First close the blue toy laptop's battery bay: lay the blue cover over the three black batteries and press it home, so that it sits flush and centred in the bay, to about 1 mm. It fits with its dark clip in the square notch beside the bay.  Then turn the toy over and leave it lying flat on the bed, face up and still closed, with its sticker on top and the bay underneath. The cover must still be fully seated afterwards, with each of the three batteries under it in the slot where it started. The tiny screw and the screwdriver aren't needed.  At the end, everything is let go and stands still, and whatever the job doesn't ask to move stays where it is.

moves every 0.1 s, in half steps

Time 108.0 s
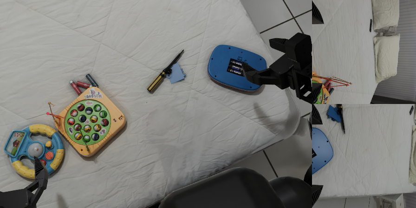C577 R565724340449560562577501564095e616708230 L414720271484525595599500517095e482703149

R484508500504486493460
R469516499507472483460
R463526496506466481460
R462524495508464482467
R463526496508466482482
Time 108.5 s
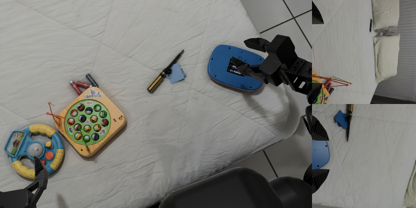C577 R557726341442563553558486580047e626702237 L414720271484525595599500517095e482703149

R462526495507468479491
R462526495507472474500
R461522496508474473500
R460522498509474471500
R462520499509472471500
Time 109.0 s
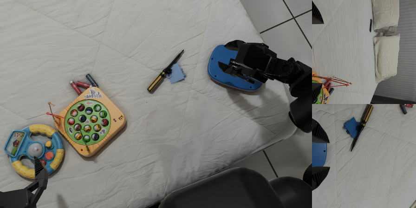C577 R548732340447572544531469590042e634695253 L414720271484525595599500517095e482703149

R462520499505474471500
R462520499501476469500
R460518498498478467500
R462518499494482465500
R461516501492484466500
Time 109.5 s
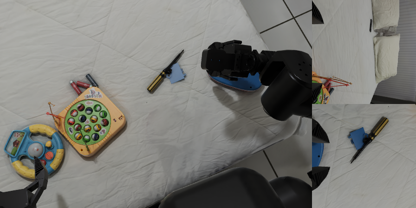C577 R539738339463587533504466594042e628686281 L414720271484525595599500517095e482703149

R460514503492484466500
R462516506492482466500
R461518504492482466500
R467520507490482465500
R468524505489482466500
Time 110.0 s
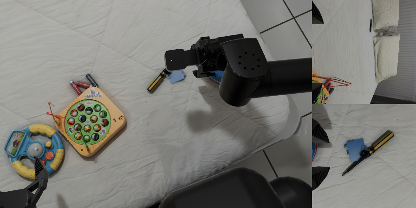C577 R529743338487597519480479596042e609677305 L414720271484525595599500517095e482703149

R485512510496490479500
R489514508495490484500
R489520503491490479500
R486520504491490479500
R493510505497494489500
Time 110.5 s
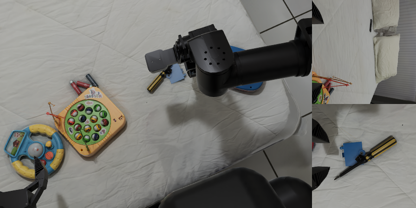C577 R526748339502599512469489595042e596671312 L414720271484525595599500517095e482703149

R498510503496496491500
R500514500494494490500
R499514502494494490500e481504501
R502514501494494490500e481506501
R500516500494496490500
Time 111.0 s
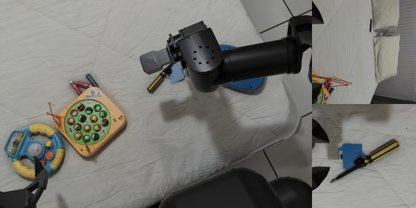C577 R525751339510599507464497593042e591671313 L414720271484525595599500517095e482703149

R500514500494496490500
R498506503497496494500
hold
hold
hold
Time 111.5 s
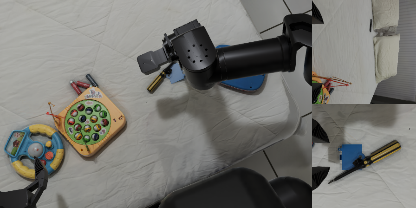C577 R525752339513599506462500592042e588671313 L414720271484525595599500517095e482703149

hold
R501518498
R504534497
R506544494
R505544496
R502534497
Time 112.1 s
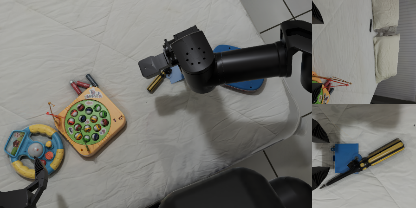C577 R526760339514599506462500592042e588675312 L414720271484525595599500517095e482703149

R501524498
R497512498
R497508498
R498504499500500500495
R500502500500500500495
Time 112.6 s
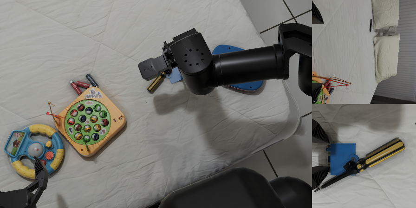C577 R526763338514599506462500592040e587676311 L414720271484525595599500517095e482703149

R500502500500500500490
R500500500500500500490
R498500499500500500490
R498500499500500500490
R500500500500500500491
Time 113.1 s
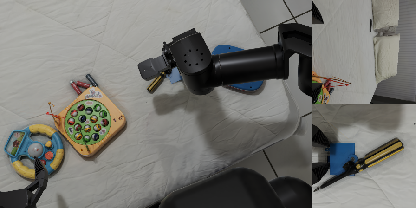C577 R525763338514599506462500592026e587676311 L414720271484525595599500517095e482703149

R502500501500500500494
hold
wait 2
R509500496500500500506
R517500491
R525502484
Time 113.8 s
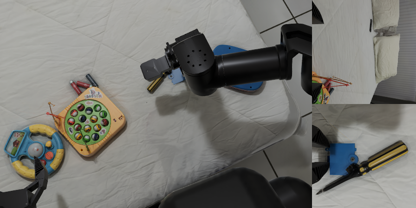C577 R528762337514599505462500592026e590676311 L414720271484525595599500517095e482703149

R531502478
R531502478
R527502481
R515500490500498500540e518510492
R505500496500500500540e508510493
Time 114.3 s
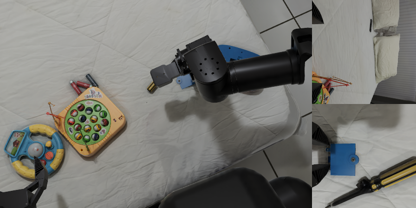C577 R534763334514599506461500592043e596677309 L414720271484525595599500517095e482703149

R497502496500500500533
R498500499500500500515
R498500499500500500505
hold
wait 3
R486500497
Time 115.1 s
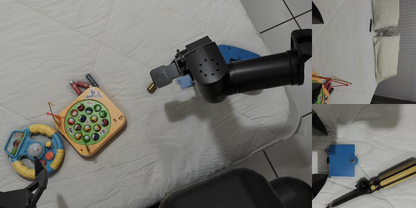C577 R533763333514599506462500592066e595677309 L414720271484525595599500517095e482703149

R475502495
R472502496
R486500501
R488500500
R488500500
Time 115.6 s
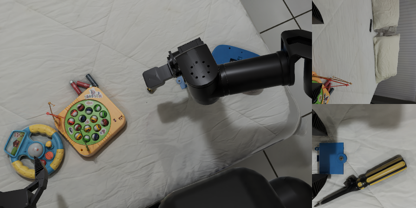C577 R528763332514599505462500592066e591679309 L414720271484525595599500517095e482703149

R487500499
R488500500
R488502500
R488502500e492512493
R490500501e497512494
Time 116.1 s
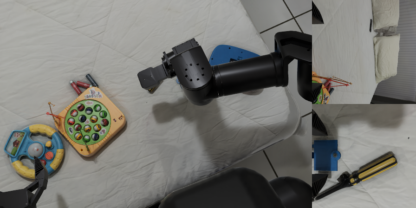C577 R525763332514599506462500592066e588680309 L414720271484525595599500517095e482703149

R497504496
hold
hold
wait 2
R501504503
R503508506
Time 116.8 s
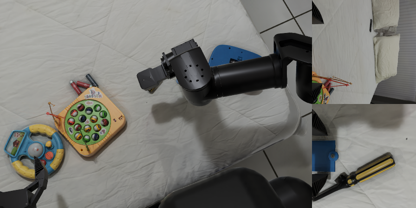C577 R525764332514599506461500592066e588681309 L414720271484525595599500517095e482703149

R503508506
R503506502500500500495
R502502501500498500495
R502500501500500500490
R500500500500500500490
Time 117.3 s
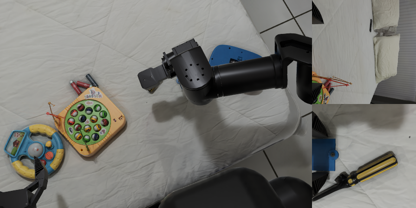C577 R525765333514599506461500592059e588681308 L414720271484525595599500517095e482703149

R500500500500500500490
R500502500500500500491
R503502499500500500493
R503502499500500500494
R503502499500500500495
R501502498500500500505
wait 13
R503462499
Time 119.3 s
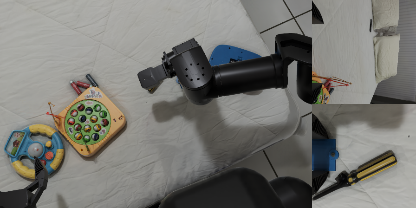C577 R526764332514599505461500592055e589680309 L414720271484525595599500517095e482703149

R503422499
R514414512500482504500
R532434513497466505500
R557466513493464505500
R560482515494462506500
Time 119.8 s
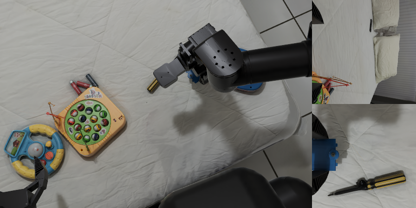C577 R534750334510599504441502581055e603670310 L414720271484525595599500517095e482703149

R542492512498480503500
R542494507496480503500
R554496510494466506500
R547496515498480503500
R543496513498480503500
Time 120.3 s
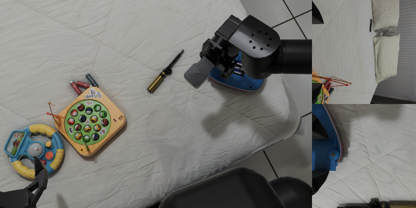C577 R546750336506600502425503566055e619664305 L414720271484525595599500517095e482703149

R553496511497468505500
R549496518499482502500
R537496516499484502500
R537496512498476503500
R546496516499480502500
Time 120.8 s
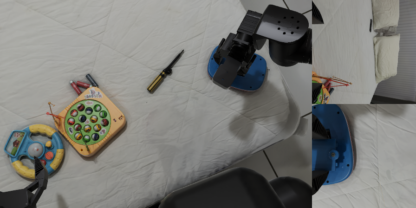C577 R557750338503600501412502548055e628659301 L414720271484525595599500517095e482703149

R528498511499488502500
R517506510501490503500
R514510508501488503500
R517512507500488500500
R515510506500490500500
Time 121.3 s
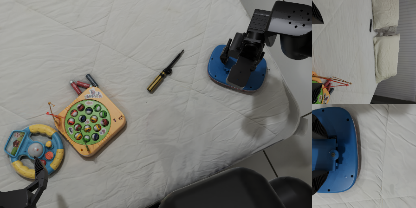C577 R562752340501600500407501538054e630657299 L414720271484525595599500517095e482703149

R511508504500492500500
R511508504500494500500
R510508506500494500500
R511508504500492500500
R507506504
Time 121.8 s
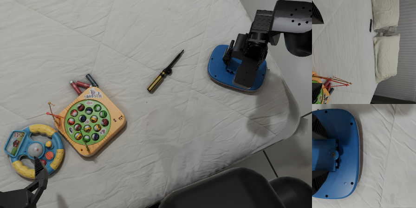C577 R564754340500600499405500532055e630657299 L414720271484525595599500517095e482703149

R503502502
hold
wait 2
R500506500
R499510497
R500510496
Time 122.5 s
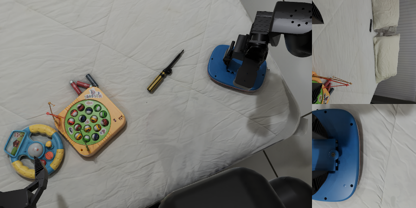C577 R565756340500600500405500531055e630658299 L414720271484525595599500517095e482703149

R498510499
R498512499
R500512500
R500506500
hold
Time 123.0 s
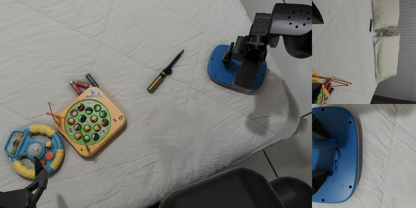C577 R564757340500600500405500531055e629658299 L414720271484525595599500517095e482703149

hold
hold
R500502500499500502514
R500502500499500502513
R501502498500500500510
hold
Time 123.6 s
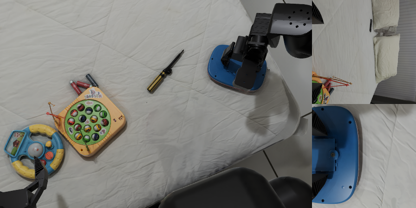C577 R564758340500600500405500531066e629658299 L414720271484525595599500517095e482703149

hold
hold
hold
R500480500
R500460500
R497466505502500501460
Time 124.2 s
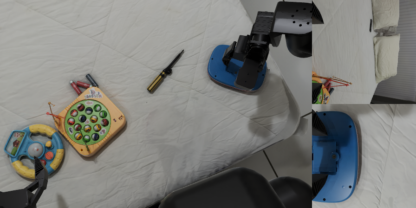C577 R565754339500600499405500531062e630657299 L414720271484525595599500517095e482703149

R496484507503500502460
R498496503502500501460
R500500504502500501473
R498506503500500500485
R498510503500500500493
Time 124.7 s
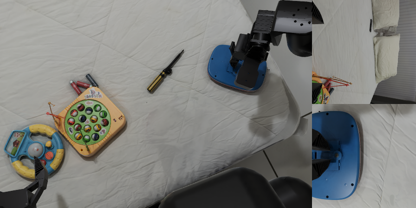C577 R565754340500600500405500531015e631657299 L414720271484525595599500517095e482703149

R499514502
R500518500
R500516500
R500512500
R500510500
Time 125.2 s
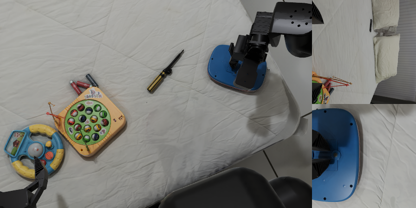C577 R565756340500600500405500531014e630658299 L414720271484525595599500517095e482703149

R500510500
R500490500
R500470500
R500472500
R494484506
R496496503
R498496503
R498496503
R498496503
hold
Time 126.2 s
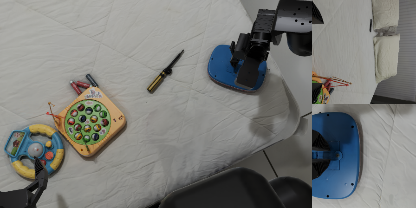C577 R565752340500600500405500531014e631656299 L414720271484525595599500517095e482703149

hold
hold
hold
R520502509500514500540
R539504517500528500540
R549506518500534500540
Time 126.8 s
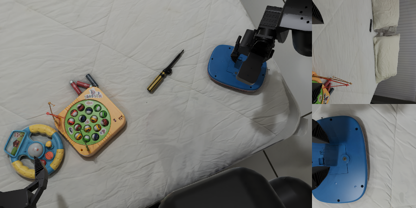C577 R569752342500600500410500543047e633656297 L414720271484525595599500517095e482703149

R548506517500534500540
R549508518500532500540
R548510517500532500532
R548520517500534500518
R541528516500534500507
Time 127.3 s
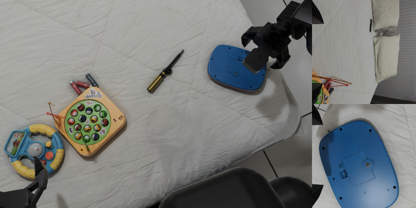C577 R580755348499600501427499568094e636654294 L414720271484525595599500517095e482703149

R530538508498530499500
R516540500498524499500
R506538497498520499500
R505524496498512499500
R503520495
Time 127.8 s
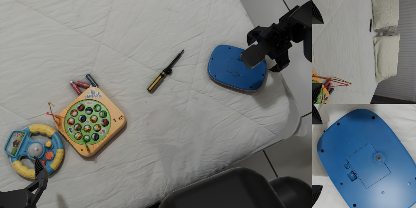C577 R583761349499600500440499580095e635656294 L414720271484525595599500517095e482703149

R502520497
R502522497
R502520497
R500518496
R502518497
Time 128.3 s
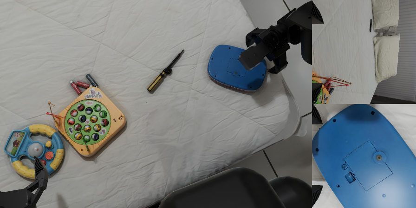C577 R583765349499600500440499580095e634658295 L414720271484525595599500517095e482703149

R502518497
R502514497
R502510497
R502506497
R502506497
R502504497
R502504497
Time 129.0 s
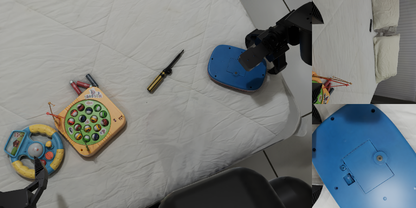C577 R583767349499600500440499580095e634659295 L414720271484525595599500517095e482703149

R500504496
hold
hold
hold
hold
R494500494 L519478506496508511460
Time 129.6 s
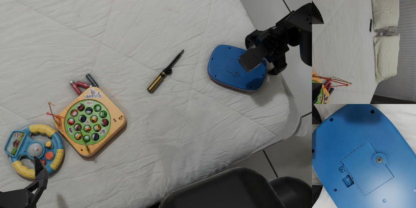C577 R583767348499600500440500580095e634659295 L414720272484526595599502516093e481702149

R490500490 L539456512490516522460
R490500490 L537460512492514518460e450466458
R484500489500496500500 L541464513493514517460e441460458
R475500488500492500500 L554464514490520522460
R477500487500492500500 L543468513493516517460
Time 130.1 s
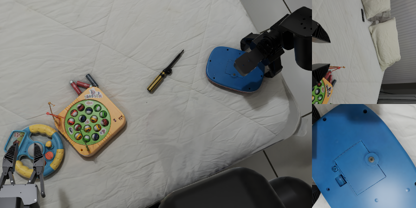C577 R579767346499600500437499578095e633659296 L424710275492530595598520502031e470696141

R468498484500490500500 L544474515495514518463
R454498479500488500500 L556472520494518524476
R456498480499490502500 L549474516496516516490e456480492
R452498480497488501500 L549482518496516516500e452482496
R444498478500484500500 L558488523495520522500
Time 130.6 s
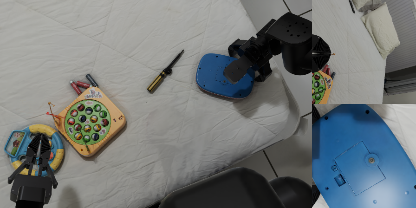C577 R569767341500600500430500571095e630661298 L436704279499534594592536487000e460692140

R445498479500486500500 L553488520497518517500
R451498477500486500500 L552492522497518517500
R442498477500484500500 L560498529497520521500
R448498478499488502500 L551496524498516515500
R457496483500490500500 L550500521498516515500
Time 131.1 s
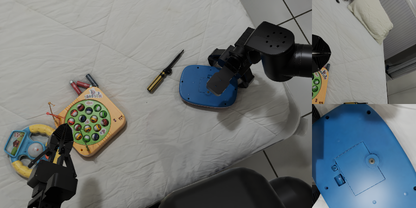C577 R557767336500600500422500563095e625665301 L448703285508537592582550473000e447689143

R462496486500490500500 L551500524499518518500
R455496482499488502500e481522505 L552502522500518516500
R475498491500492500500e491516500 L530500512500510509500
R483500493 L525502509499508506500
R489498496 L525500512500508509500
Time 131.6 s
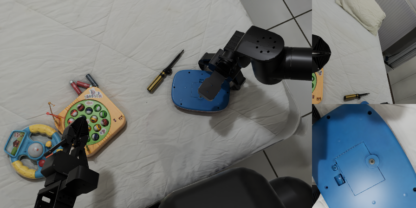C577 R550767333500600500418500558095e621668302 L457704289514539591573558464000e437688149

R487498495500496500500 L525500512500508509500
R490498494 L522500510499508506500
R491498495 L516500509500506504500
R493500496 L512500507500504504500
R493500496 L510502506500504504500
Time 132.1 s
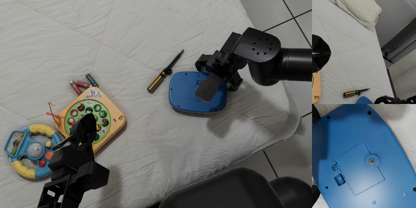C577 R548767332500600500417499556095e620669303 L462704291516541590568561460000e432687154

R493498496500498500500 L512500507
R495498497 L512500507500504504500
R495498497 L509500505
L505498503
hold
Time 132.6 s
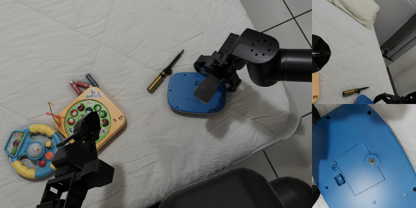C577 R547767332500600500417499556095e620669303 L464704292517541589566563458000e429688158

hold
hold
R503478506 L524508514492506510500
R508458511 L551516528482512520500
R507460513 L552504526487514516500
R501468507502490513476 L554506530487516516500
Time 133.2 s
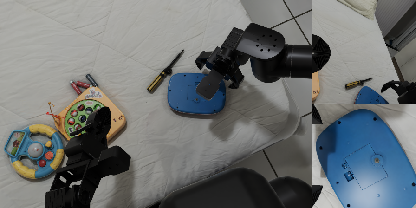C577 R547761332498600500416498554094e622666302 L471708296518553583556564447000e422690175

R500472500502480522476 L555522533483518518500
R506478506502486517480 L548512529488516514500
R503478499504488518490 L543518529487516516500
R499476493505484524500 L549530532483518518500
R507482492504486518500 L540524527488516514500e507498586
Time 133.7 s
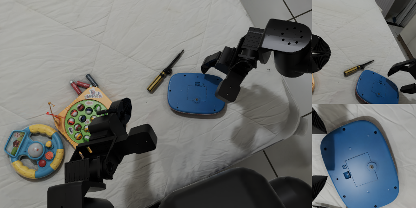C577 R547755331479598501410481540071e631660297 L483714303521567571539562431000e419690204

R507488488504486518500 L537526528486516513500e513496578
R505486482506482522500 L544542527480516516500
R509490484505488516500 L533530527486512513500
R508494482505488516500 L533530527483510511500
R506494476508482523500 L542540528474510513500
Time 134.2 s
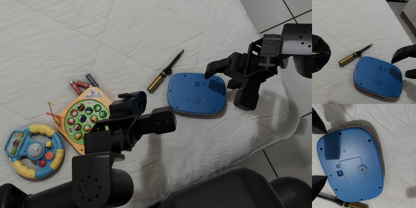C577 R547752327461592502411462525071e637656292 L493723309521580556524551418000e423688224

R511498481505488516500 L534528526482508513500
R512498479505488516500 L531530526480508512500
R506496476511484522500 L537542528473510512500e550488571
R513502480507488516500 L531530526481508510500e543494554
R508502477507488516500 L528538525481508510500
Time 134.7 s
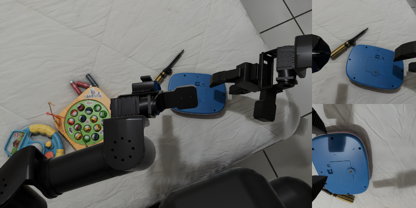C577 R547751321446584502417446510071e642652287 L502732314517591537512536407000e433684242

R507502479511486522500 L535550524473512512500
R512506479507490516500 L527538522479508509500
R512508491 L519540520482508508500
R507502499 L520548513477510508500
L519546515477508508500
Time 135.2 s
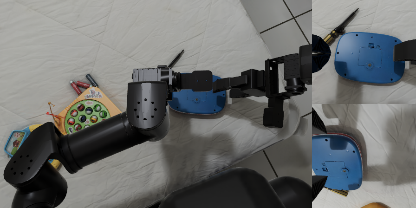C577 R548751318438579502421438503071e643651285 L509743318512598516501516401000e444681252

L508524511488504505500
L503522506491504504500
L505526503489504503500
L507526504489504503500
L505520503489504503500
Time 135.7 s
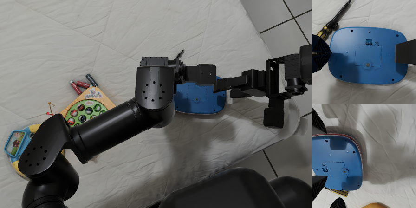C577 R549751318438579503421438503071e644651285 L511749320510599506497507400000e450680256

L503516502492502502500
L501514503495502502500
L502514501495502502500
L503514502495502502500
L504514500495502502500
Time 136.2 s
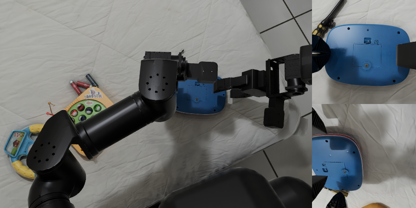C577 R549751318438579503421438503071e644651285 L512753320508600501495502400000e453680258

L502510501
L500504500
L501502498
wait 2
R496516500 L498506499497502501500
R493528501 L498512499
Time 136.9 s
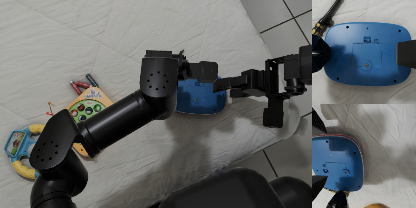C577 R548753319438579503422438503071e643651285 L512754320508600500494500400000e454680258

R495526497 L497510501
R499522497 L495512497
R498520499 L493514492
R497518496 L490516490
R498514499 L491516491
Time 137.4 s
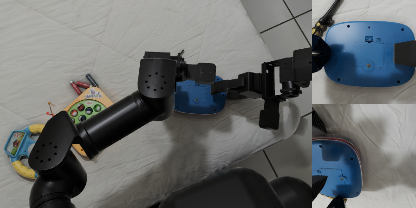C577 R548757319438579503421438503071e642654287 L511756320508600501493501400000e454680257

R498512499 L488518489
R498510499 L484520489
R497510498 L480520487
R497508498 L480522487
R497506498 L480522487
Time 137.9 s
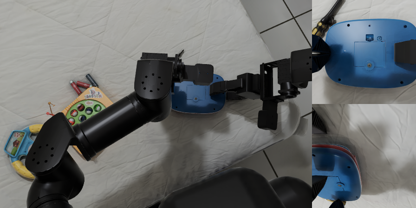C577 R547759319438579503421438503071e641655288 L510756320509600501493502400000e452681257

R498504499 L484520487
R499504497 L484520487
L486520488
L486520488
L486520488
L486520488
L486520488
L486520488
L486520488
L486520488
L486520488
L486520488
L486520488
R493496501 L486520488
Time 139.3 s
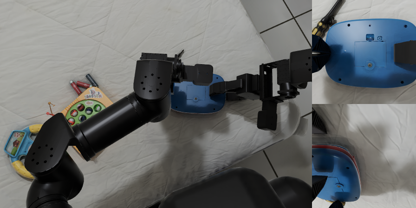C577 R547760318438579503421438503071e640656288 L510756320509600501493502400000e452681257

R486494501 L486520488
R481492501499498502500 L486520488
R477492503500498504500 L486520488
R484490507502500517500 L486520488
R488486505501502531500 L486520488
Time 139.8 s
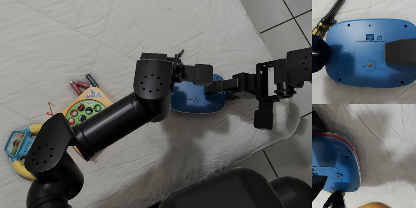C577 R542758319431572502428431502071e640657289 L510756320509600501493502400000e452681257

R500488500500502532500 L486518488
R494484499501500535500 L488516489
R484482500500500532500 L490514490
R472482501500500530500 L490512490
R461480501502500526500 L492512489
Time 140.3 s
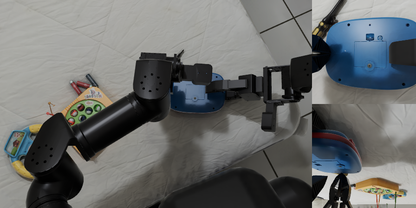C577 R539754319413550503450413502071e639660289 L509756320508600501493502400000e452681257

R455480502502500522500 L494510490
R475478500499498513460 L496494495
R500480500501500507460 L498480499
R509482505502502505460 L484458500
R507484504501500503460 L469442499
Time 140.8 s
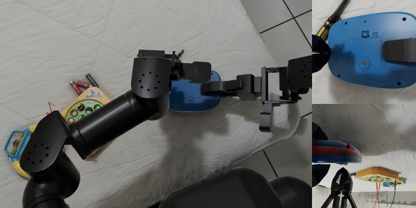C577 R536750319409542504458409502032e638661289 L506751319507600499494499400000e449678257

R504486500501498503468 L458438497
R503488502501500503471 L456442489501500498540
R500488504501500503471 L453446481501500498540
R498490503501500503471 L450448479501500498540
R495476504 L451450477503500499535
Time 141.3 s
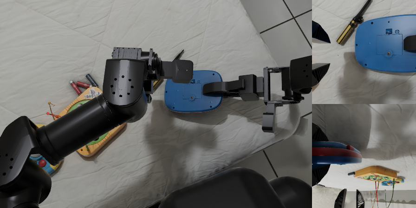C577 R537749318409541503459409502031e639660288 L494738315508600499494499400041e436672253

R497462505 L449450476502500501523
R494456506 L455456477500500500514e454462479
R493468505 L473470487501500498505e468466487
R494450503 L455458482
R495428504 L434442466
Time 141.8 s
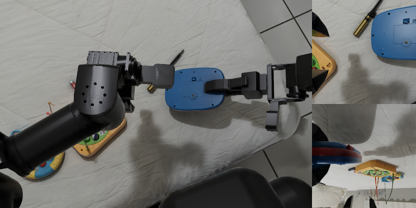C577 R537741318409542503458409502031e642656287 L482727308508600498494499400059e426665247

R494444506 L453456481
R494476503 L490482497
R497492501 L504498500
R496492503
R496492503
R496492503
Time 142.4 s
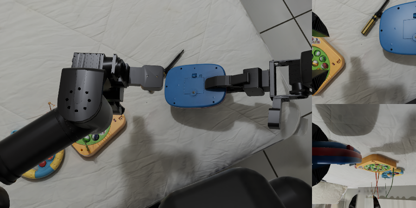C577 R537736319409541503459409502031e643653285 L478724307508600499494499400059e421662243

R498494503
R499496502
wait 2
R499498502458520502490
R500498500416538503490
R503506499402542503490
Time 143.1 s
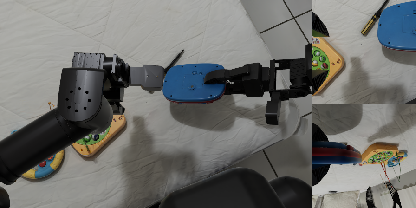C577 R536734320408540504466417544031e643653285 L479724307508600499494500400059e421662243

R505512496400542504490
R504512493400542504490
R504512489400542504490
R503508486400542504490
R503508486400540504490
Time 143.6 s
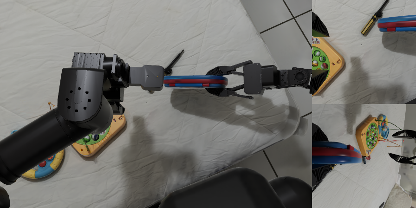C577 R537735321409540505501490600031e643654284 L479724307508600499494500400059e421662243

R501504487400542504490
R499502486401542505490
R496496486401540505490
R495494493403540505490
R495492497405542506490
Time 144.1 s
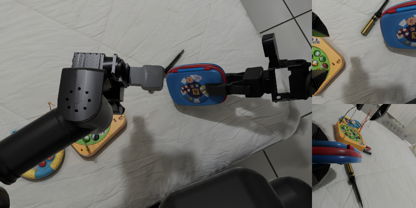C577 R537736319409541504536573558031e645651283 L479724307508600499494500400059e421662243

R497494498403542505490
R509508517431530505490
R520522534460518503490
R518518526481508501490
R512518520486506501490
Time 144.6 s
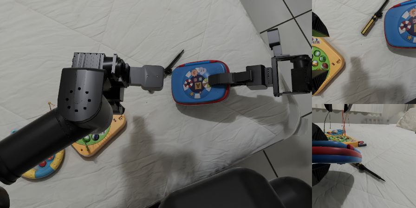C577 R540739323409541504541590510031e643653285 L479724307508600499494500400059e421662243

R510522519483508502490
R512524520483508502490
R510520515486506501490
R508520507493504501490e497520498
R505518503e497518496
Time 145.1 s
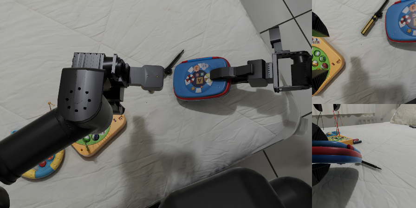C577 R542743327409541504541591499031e641657287 L479724307508600499494500400059e421662243

R506518501
R503514502
R502508501
R501510498
R502514497
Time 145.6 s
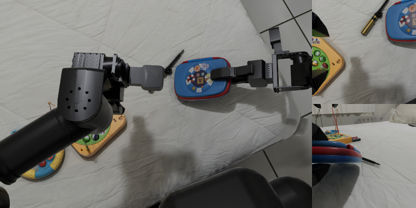C577 R542746328409541505541591499031e640658287 L479724307508600499494500400059e421662243

R500512496
R500508496
R500504496
R502504497
R502504497
R502504497
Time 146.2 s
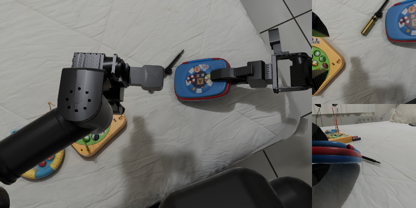C577 R542747328409540504540591499031e640659288 L479724307508600499494500400059e421662243

R499502497
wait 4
R501502498498500499527
R500502500498500499527
R500500500500500500524
R501498503500500500510
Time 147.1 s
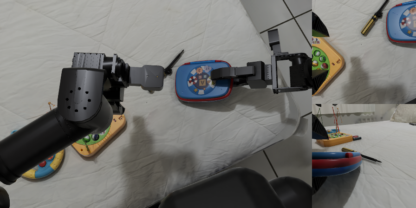C577 R542747327409541504541591498055e640659288 L479724307508600499494500400059e421662243

hold
hold
hold
hold
R503524502
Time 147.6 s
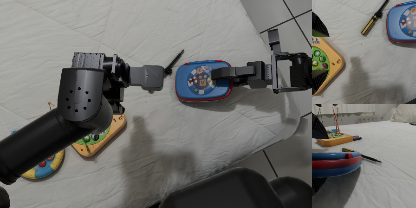C577 R542748328409541504541591498056e640660288 L479724307508600499494500400059e421662243

R507550499
R517550494500500496500
R527536492499500490500
R533522498499500481500
R537518495498500474500
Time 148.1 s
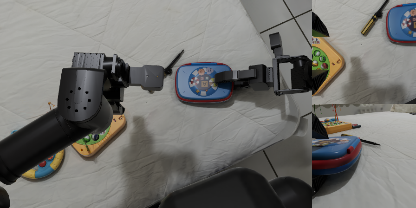C577 R548756328413549504549587498056e639661288 L479724307508600499494500400059e421662243

R534510496500500468500
R534512496498498462500
R531512494497498464500
R528510495498500467500
R528504495500500475500
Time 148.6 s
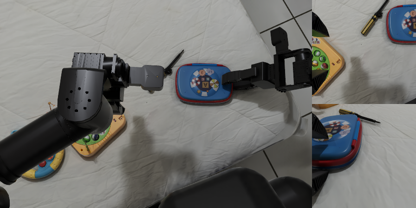C577 R556759327432573503573568497056e642655286 L479724307508600499494500400059e421662243

R527498497500498484500
R526468498499500493500
R523438499
R528412499
R531398499
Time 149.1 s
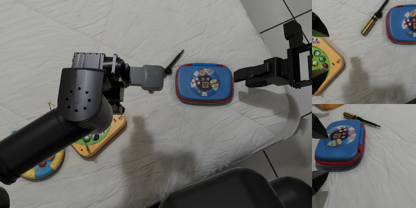C577 R563746326436576503576564496056e646646281 L479724307508600499494500400059e421662243

R520434502
R503480502
R498500495
R499502497
hold
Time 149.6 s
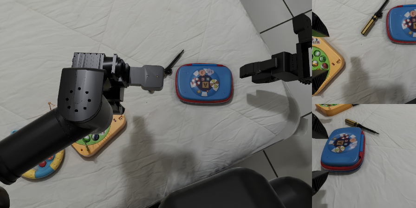C577 R565740327436576503576565497056e648642278 L479724307508600499494500400059e421662243

hold
hold
hold
hold
hold
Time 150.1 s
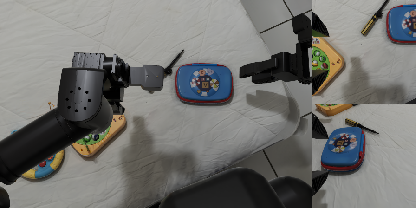C577 R565740327436576503576564497056e648642278 L479724307508600499494500400059e421662243

hold
hold
hold
hold
hold
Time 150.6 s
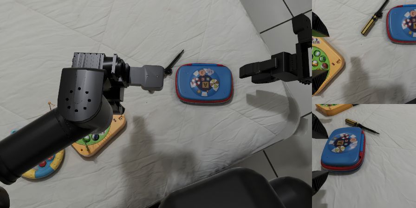C577 R565740327436576503576564497056e648642278 L479724307508600499494500400059e421662243

done
